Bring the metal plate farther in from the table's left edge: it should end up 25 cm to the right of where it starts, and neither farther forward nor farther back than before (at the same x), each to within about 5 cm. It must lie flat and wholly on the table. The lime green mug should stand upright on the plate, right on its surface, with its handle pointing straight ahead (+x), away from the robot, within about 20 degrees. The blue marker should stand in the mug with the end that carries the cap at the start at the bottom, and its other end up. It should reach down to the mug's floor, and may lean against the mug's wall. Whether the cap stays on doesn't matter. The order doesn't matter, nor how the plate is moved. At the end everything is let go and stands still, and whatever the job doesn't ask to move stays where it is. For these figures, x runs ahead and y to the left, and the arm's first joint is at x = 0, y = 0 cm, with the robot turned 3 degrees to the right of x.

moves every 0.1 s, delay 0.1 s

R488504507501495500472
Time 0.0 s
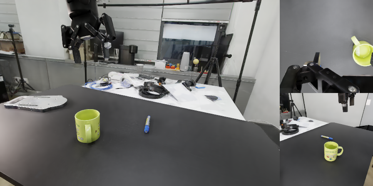C521 R468518345519596479406524526089e420404255

R476508515502490501472
R457515526504482501474
R443520534505477502485
R432524539506472504495
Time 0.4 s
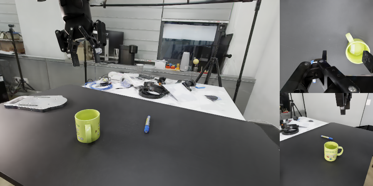C521 R461521350521596483404524517063e420404256

R427525542506470505500
R425526544506468506500
R425527545505468506500
R425527546505468507500
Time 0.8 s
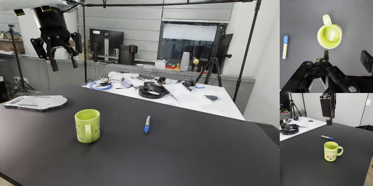C521 R436529364521598498403520485060e419405262

R425528547504468507500
R425527550503467508500
R425526552503467508500
R424527554502467509500
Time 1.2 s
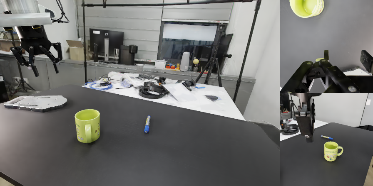C521 R416536374515599508411517458060e419406271

R423528555502467509500
R422528556501467509500
R421529556500467509500
R421529557500467509500
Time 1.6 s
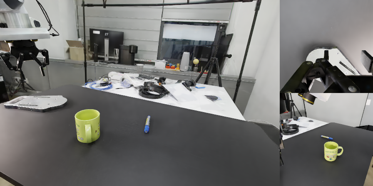C521 R393543388504599514429512431060e419411287

R420530558499467510500
R420530558499467510500
R420530559499467510500
R420531558498466509500
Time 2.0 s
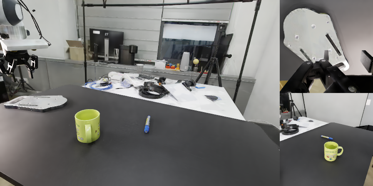C521 R370550401491599513455508411060e419421305

R420531558497466509500
R426529556496468508500
R432528554496470507500
R445524547497476505500
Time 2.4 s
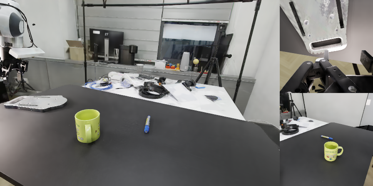C521 R347558413479598505486502401060e417438321

R456520540498481504500
R473513529499488503500
R485507521499493502500
R494502514500496501500
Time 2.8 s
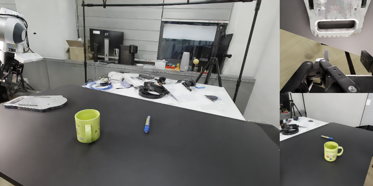C521 R334564422475597499503500400060e412454330

R499499510500497500500
R499498507
R499498505
R499499504
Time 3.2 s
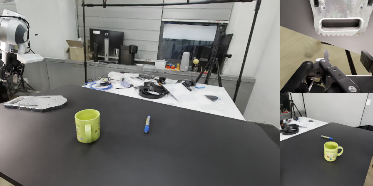C521 R334564424474597498505500400060e411457331

R499500503
R499501501
hold
hold
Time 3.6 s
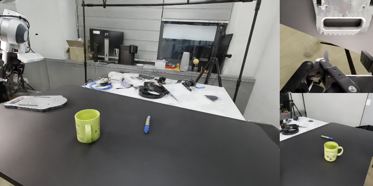C521 R333564425474597498506500400060e411458332

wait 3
R493511498500500498500
R484523496500500496500
R476540495501501493500
R471554496501503492500
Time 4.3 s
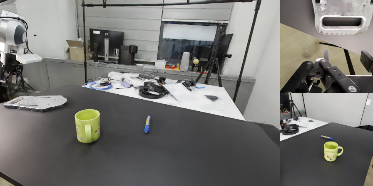C521 R331567424476597497508499400060e409461332

R476558500501504493500
R483557504501504495500
R500543510502505497500
R513530514502506499500
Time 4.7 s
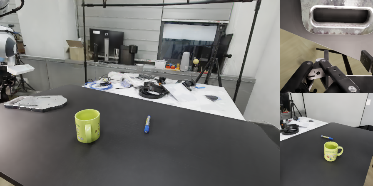C521 R324583420482598496509498400060e400471333

R522515517502507499500
R526504516502508500500
R534499518502512500500
R543498520502516500500
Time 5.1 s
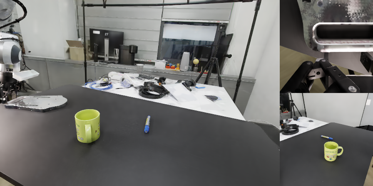C521 R328589423483598498505498400060e401476334

R558499520501521500500
R571500519500524499500
R579500513500526499500
R583500507499527498500
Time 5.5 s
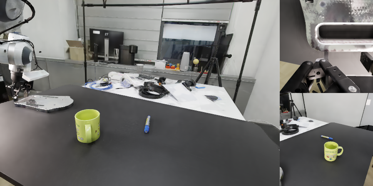C521 R340589431481598503489501401060e406475335

R583498499498527498500
R582497493498527498500
R581496487498527498500
R581496482498528498500
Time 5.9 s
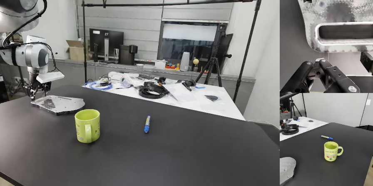C521 R360589436482598508467501406060e415470335

R580496476497528499500
R580496472497528499500
R571495470497524499500
R562495469497522499500
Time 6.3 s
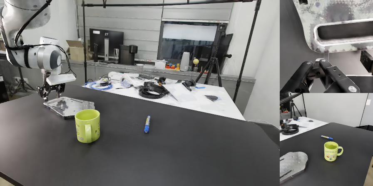C521 R379590436484598511446501416060e422464334

R543494472498516499500
R527494475498511499500
R516494479498508499500
R512495482498507499500
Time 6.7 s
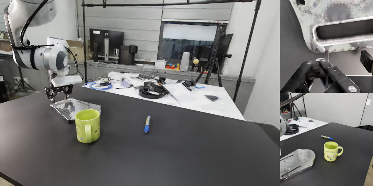C521 R389590433486598512437501422060e426459333

R512495483498506499500
R512496484498506499500
R512497484498504499500
R510500484498503499500
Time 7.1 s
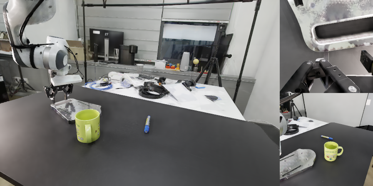C521 R391588433486598513434501425060e426457332

R505504485
R501506487
R498507491
R497507495
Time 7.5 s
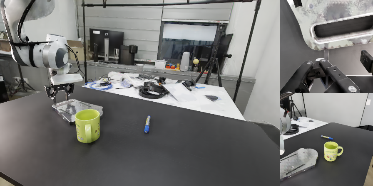C521 R393587430488598512433501426060e426454331

R497507497
R498507499
R498506500
R498503503
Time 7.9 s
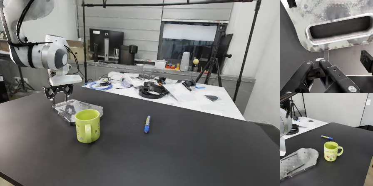C521 R393588428488599511433500426060e426453331

R499502505
R499501505
R499501505
R499501505
R499501505
R499500505
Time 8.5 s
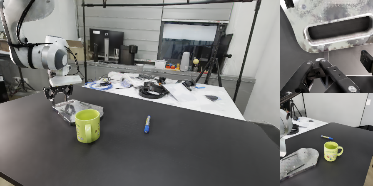C521 R393589427488599511433500426060e426454331

R499499505
R499497504
R498496503
R498496503
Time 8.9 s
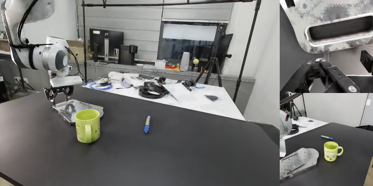C521 R393589428488599511432500426060e426455331

R498497501
R498498500
R498498499
R498498499
R498499499
R498499499
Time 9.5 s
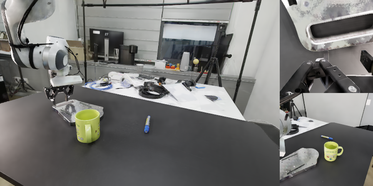C521 R393589429487599511432500426060e426455331

hold
hold
hold
hold
R500486500500502500484
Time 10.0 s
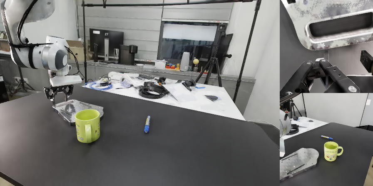C521 R392589429487599511433500426060e426454331

R499472501500504500484
R515463484499518499487
R531458464497531498500
R550460442495542497500
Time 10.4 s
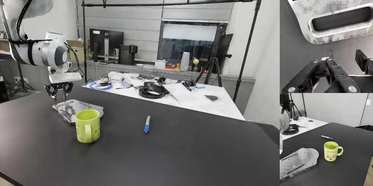C521 R393583429488598513428500431044e426451329

R562461428494548496500
R566462421495552496500
R565462419495553497500
R563462418496554498500
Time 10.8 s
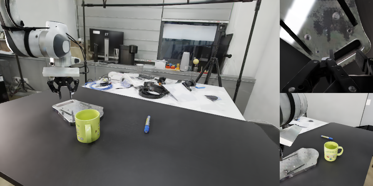C521 R411575414496599509405499469044e426435319

R561462419496554499500
R560462421497554500500
R558462422497553500500
R552464426497550501500
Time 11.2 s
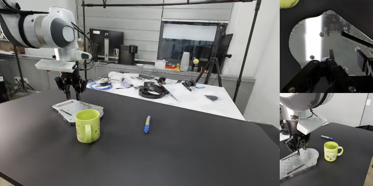C521 R431566393501600504402500520044e426421306

R547467430497547502500
R534472443498538502500
R526477454498531502500
R513484469499521502500
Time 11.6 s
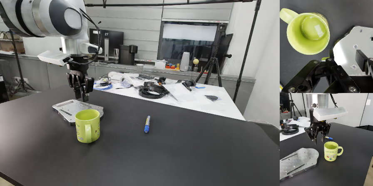C521 R446558376502600500419501559044e428413293

R505489481500513502500
R500493489500508501500
R499495493500506501500
R499496494500506501500
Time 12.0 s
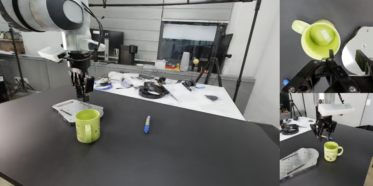C521 R449556371501600500425501567044e428411288

R499496495500505501500
R499496495500504500500
R500496497
R500497498
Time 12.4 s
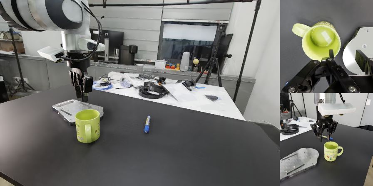C521 R449556370500600499428500569044e428411287

R500498499
hold
hold
hold
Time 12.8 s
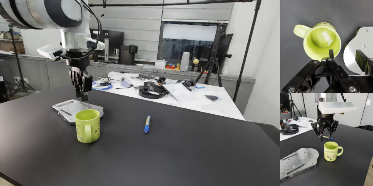C521 R449555370500600500429500570044e428410286

hold
hold
hold
hold
hold
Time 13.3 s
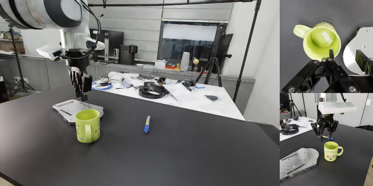C521 R448555370500600500429500570044e428410286

hold
R502515500
R502529499
R502541500
R503550502
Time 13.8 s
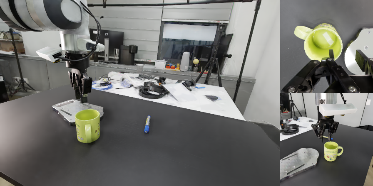C521 R449557369501600499429501570044e428411288

R502550504
R501547506
R500533507
R500520510
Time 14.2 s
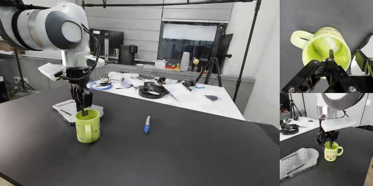C521 R449571367502600498429503570044e429416297

R500510511502499502500
R500504512503499502500
R500503511503499502500
R500504509502499502500
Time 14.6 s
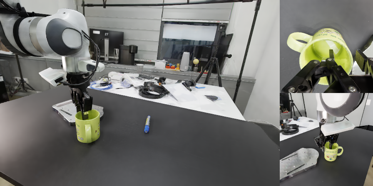C521 R449572368502600498429502571044e429417300

R501505507
R501505505
R501504503
R500502501
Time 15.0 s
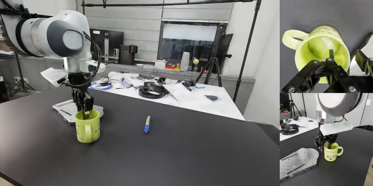C521 R449573369500600499429501570044e430418301

hold
hold
hold
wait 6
R500498499500500500460
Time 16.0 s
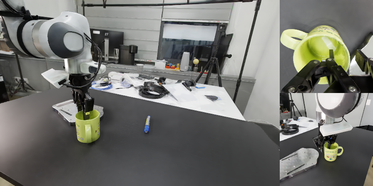C521 R449574370500600499428501570044e430418301

R500498499500500500460
R500498499500500500460
R500498499500500500469
R500498499500500500479
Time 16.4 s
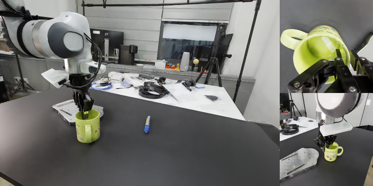C521 R449574370500600499428501570016e430418301

R500499499500500500489
R500499499500500500493
R500499499500500500493
R500499499500500500493
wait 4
R498487501500494500493
R497474504500488500493
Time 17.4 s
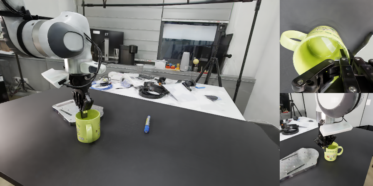C521 R449574370500600499428500570007e430418301

R493469509500473500493
R489468513500461500494
R488475517500453500493
R489483520500448499493
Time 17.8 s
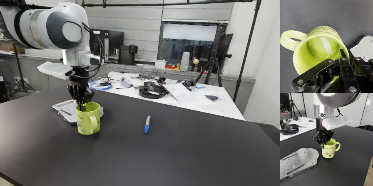C521 R446567372500600500412499548007e430415297

R490492522499446499494
R491497524499445499493
R490500525499445499493
R491503527499445499494
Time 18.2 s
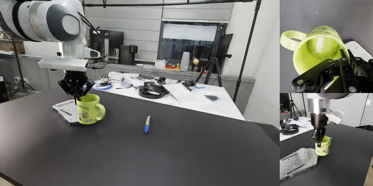C521 R441562377500600501401500488007e430415295

R490505529499445499493
R490507530499445499493
R490508531499445500494
R489508532499445500494
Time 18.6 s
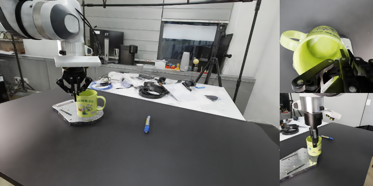C521 R438562382500600501419501442007e432416297

R489507532499445500493
R489507533500445500493
R489507532500447500494
R489507531500450500493
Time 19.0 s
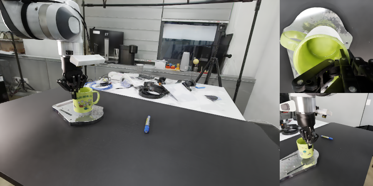C521 R434562388500600500470500405007e435418300

R491507527500459500494
R493506525500467501494
R496506520500480501494
R498506516500489501494
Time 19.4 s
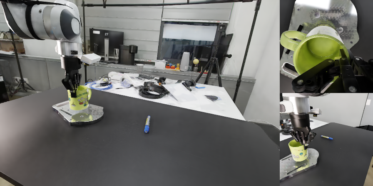C521 R431562392500600500503500400007e437420303

R500505514500495500494
R499505512500497500494
R499505512
R499505512
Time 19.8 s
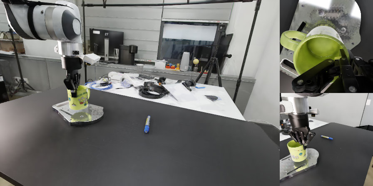C521 R431562393501600500510500400007e438421304

R499505510
R500504507
R500502504
hold
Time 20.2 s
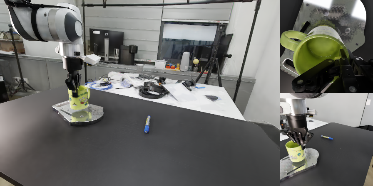C521 R431563396500600500511500401007e439423305

hold
R499498498
R499498498
R500499498
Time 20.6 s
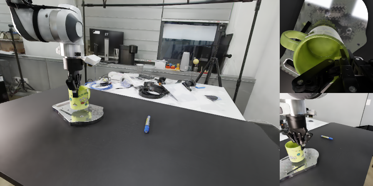C521 R431564396500600500511500401007e439423306

R500499498
R500499498
R501499498
R501499498
R501499498
R500507497
R500515497
R500518497
R500520499
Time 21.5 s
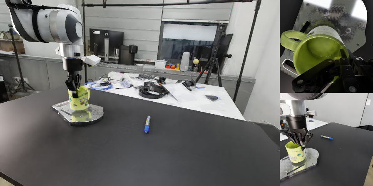C521 R431565395500600499511499401007e439424306

R500517501
R500512503
R499508504
R499506505
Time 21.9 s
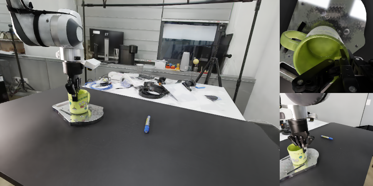C521 R431568394500600498511498401007e440425307

R499505505
R499505505
R499505504
R499505502
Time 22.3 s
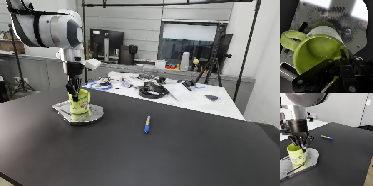C521 R431568395500600500510500401007e440425308

R499503501
hold
hold
hold
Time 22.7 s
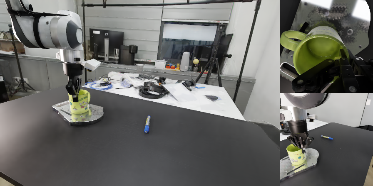C521 R431569395500600500510500401007e439426308

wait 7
R500502499499500501538
R500502499499500501537
R500501499500500501535
R500500500500500500526
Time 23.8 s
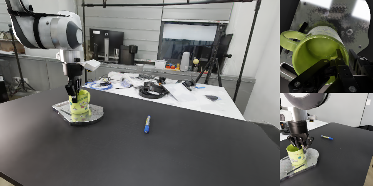C521 R431569395500600500510500401023e440426308

R500498501500500500516
R501497501500500500507
R501497501
R501497501
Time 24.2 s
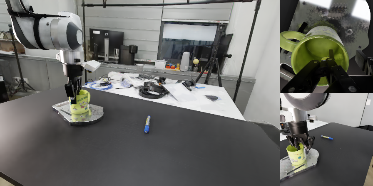C521 R431570395500600500510500401044e440426309

R500498501
hold
hold
hold
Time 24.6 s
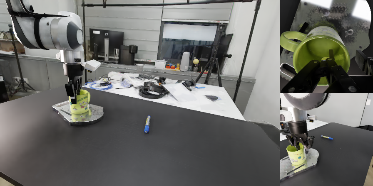C521 R431569396500600500510500401044e439425308

hold
R500484499
R500470499
R509449499499505499500
R518433498499510499500
R543451498499525496500
R564476498499538494500
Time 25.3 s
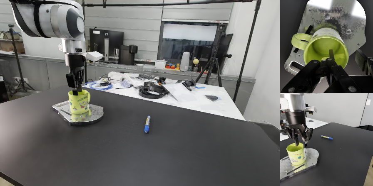C521 R434558398501600500503500400044e439422304

R578503498498548493500
R584521500496552493500
R585529505495553493500
R583532510494554493500
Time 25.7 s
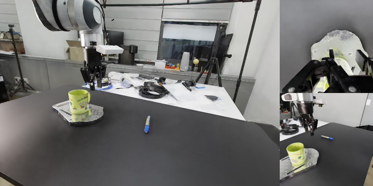C521 R458554396507600497457500410044e441421302

R581533514493554493500
R581533516492554494500
R582533517491554495500
R582533518491554496500
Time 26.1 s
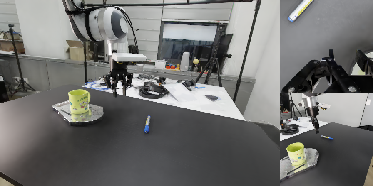C521 R487562397508599485412499452044e449433311

R577532519492551497500
R572532519492548498500
R558529518493539499500
R547526516495532500500
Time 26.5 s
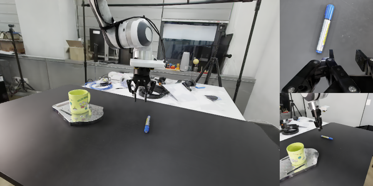C521 R507567399501597476400500494044e456447319

R529520514497520500500
R516515511498512500500
R506510509498506500500
R502506506499504500500
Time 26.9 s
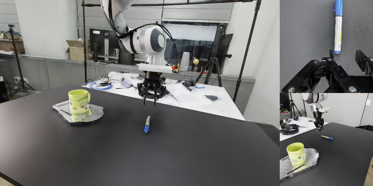C521 R516571401496596473401499513044e461460323

R501505504499503500500
R500505502499503500500
R500506501
R500505500
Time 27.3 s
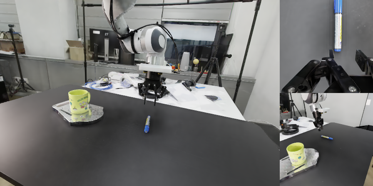C521 R516572403495596473401499516044e462463324

R500503500
hold
hold
R500498499
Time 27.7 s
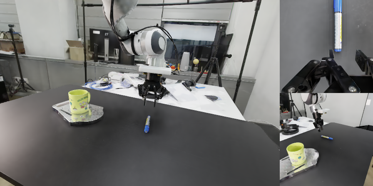C521 R516573403495596473401499517044e462465324

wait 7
R500512492
R500525484
R500538483500499500500
R501545485
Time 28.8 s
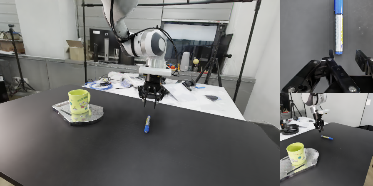C521 R516576401495596472401500517044e462465324

R501541492
R502534497
R503522501
R503512502
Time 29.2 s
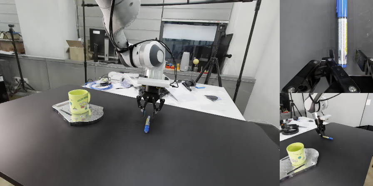C521 R516587397495595470401500517044e462468325

R504506504503499499500
R504503504503499499500
R504503503
R503503502
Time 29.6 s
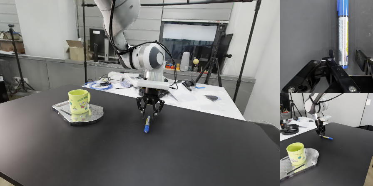C521 R516588397495596471401500517044e463469325

R503503501
R502503499
R500502499
hold
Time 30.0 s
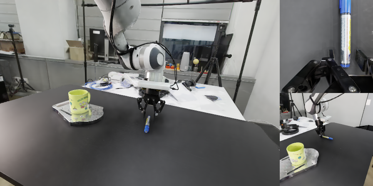C521 R517589398496596473401501517044e463469325

hold
hold
hold
hold
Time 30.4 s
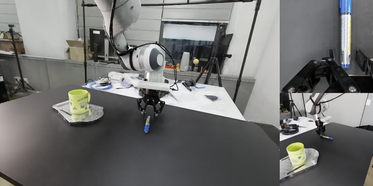C521 R516589398496596473401500516044e463469325

hold
hold
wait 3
R500499500500500500460
R500499500499500500460
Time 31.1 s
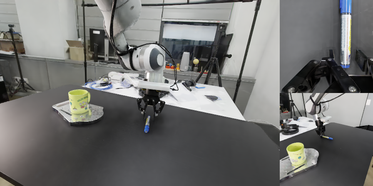C521 R516589398496596473401500516043e463469325

R500499500499500500460
R500499500499500500469
R500499500499500500479
R500499500499500500483
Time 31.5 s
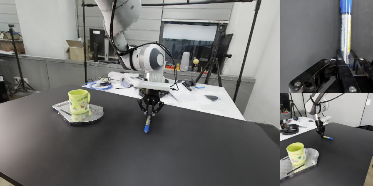C521 R517589398496596473401500516017e463469325

R500499500499500500483
R500499500499500500483
R500499500
hold
hold
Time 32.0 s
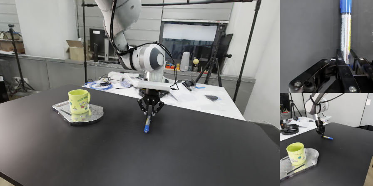C521 R517589398496596472401500516017e463468325

hold
R495487502502498500490
R491473502504497500490
R472459505511491499490
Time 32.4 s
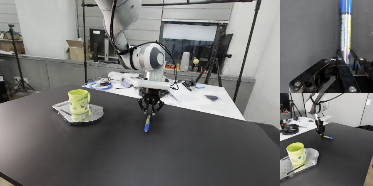C521 R516587398496596473401500515017e463467324

R471463502510491499490
R452457498515486499490
R436453495520481499490
R422447494525477500490
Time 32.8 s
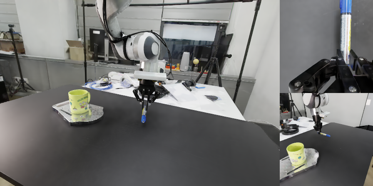C521 R509577405499599485400499504017e459453321

R412442489527475502490
R409440484528474505490
R412440482529474507490
R417441482529475508490
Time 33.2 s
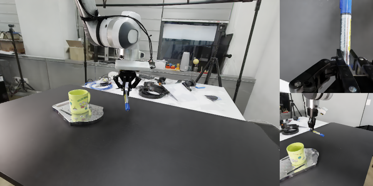C521 R483561411495599513403498477017e453432309

R421444484529475509490
R424447486528475510490
R426452489528475511490
R427457493527475512490
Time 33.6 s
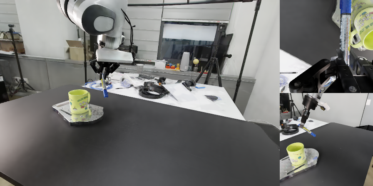C521 R454542412473588538414495449017e454421294

R431467497525476514490
R434475501523477516490
R446491504518482516490
R457501506515486516490
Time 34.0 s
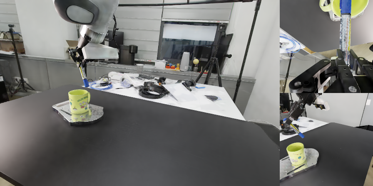C521 R430530411450573546432500427017e461420285

R476506506510493512490
R490505506506498509490
R500502506504501505490
R505499506502503502490
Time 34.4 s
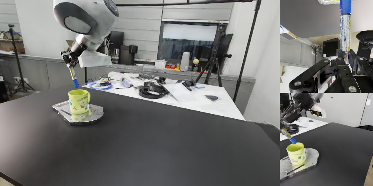C521 R420531411437563546441499420017e472428286

R506499504502503501490
R506499503501503500490
R505501502
R504502501
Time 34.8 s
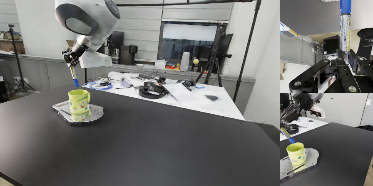C521 R421531412437561548440500420017e473429286

R502502500
R501502500
hold
hold
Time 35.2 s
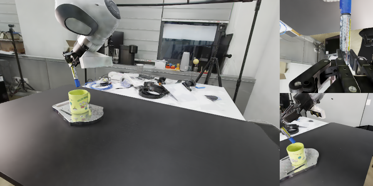C521 R422531413437561549439500421017e474429286

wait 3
R501514498
R502527497
R503544495
R504556495
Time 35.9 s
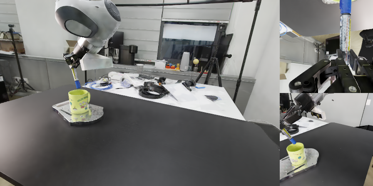C521 R423535412438561549438500422017e476433287

R503559496
R503558497
R501546500
R501535503
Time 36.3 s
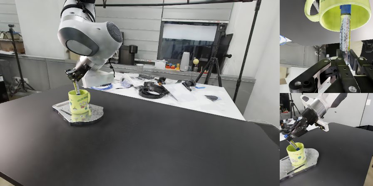C521 R425550409438561549438499422017e482440290

R500521506
R500512507
R499506507
R499504506
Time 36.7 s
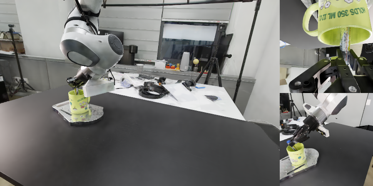C521 R425556408437560549438499422017e485447291

R499504505
R499503503
R500502501
hold
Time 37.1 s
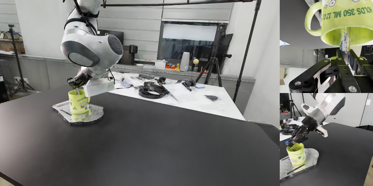C521 R424557410437561549439501421017e485447293

R502500498
R501500498
hold
hold
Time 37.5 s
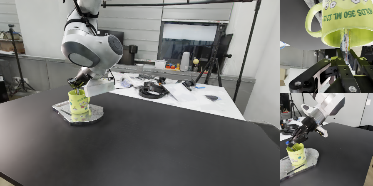C521 R425557410438561549439500421017e485447293

hold
hold
hold
hold
R500499499500500500523
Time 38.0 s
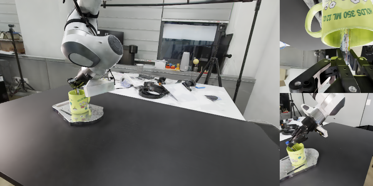C521 R425557410438561549438500421017e485447293

R500499499500500500523
R500499499500500500523
R500499499500500500514
R500499499500500500505
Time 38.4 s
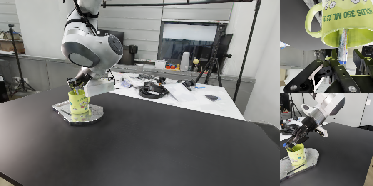C521 R425557410438561549438500421038e485447293

hold
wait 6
R507488493
R514477487
R524462479
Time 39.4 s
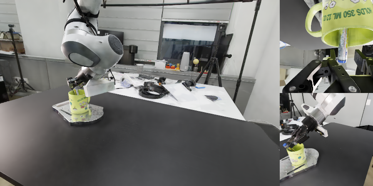C521 R426555410438561549438500422040e485445290

R531452472
R530455471
R525462472498498498500
R514478479497498497500
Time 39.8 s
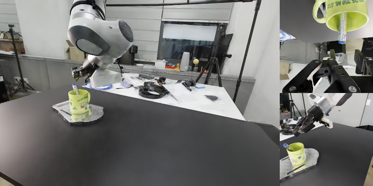C521 R434543405437559551437500422040e484438281

R505490487498498498500
R499496494498498498500
R497498498
R498497500
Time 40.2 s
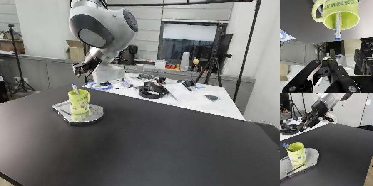C521 R437540401438561549438500422040e481433276

R500497501
R500497502
R501497502
R501498503
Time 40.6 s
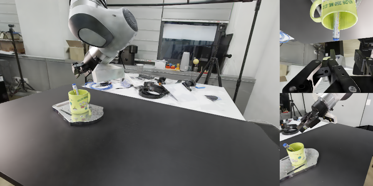C521 R436540400437561548439500421040e481432276

R501498503
R500499503
R500499503
R500500503
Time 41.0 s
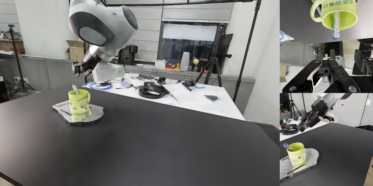C521 R436539400438562548439500421040e480431276

R500500502
hold
hold
hold
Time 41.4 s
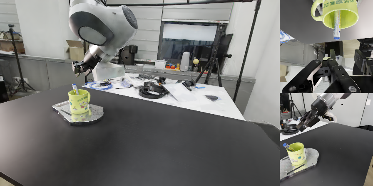C521 R436539401438562548439500421040e480431276

hold
hold
hold
hold
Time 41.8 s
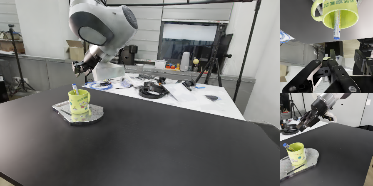C521 R436539401438562548439500421040e480431276

hold
hold
hold
hold
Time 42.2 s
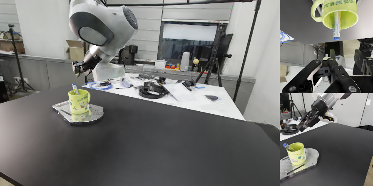C521 R436539401438562548439500421040e480431276

hold
hold
hold
hold
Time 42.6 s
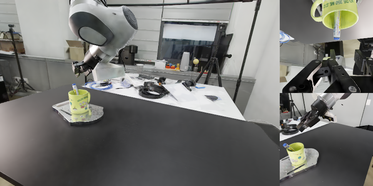C521 R436539401438562548439500421040e480431277

done
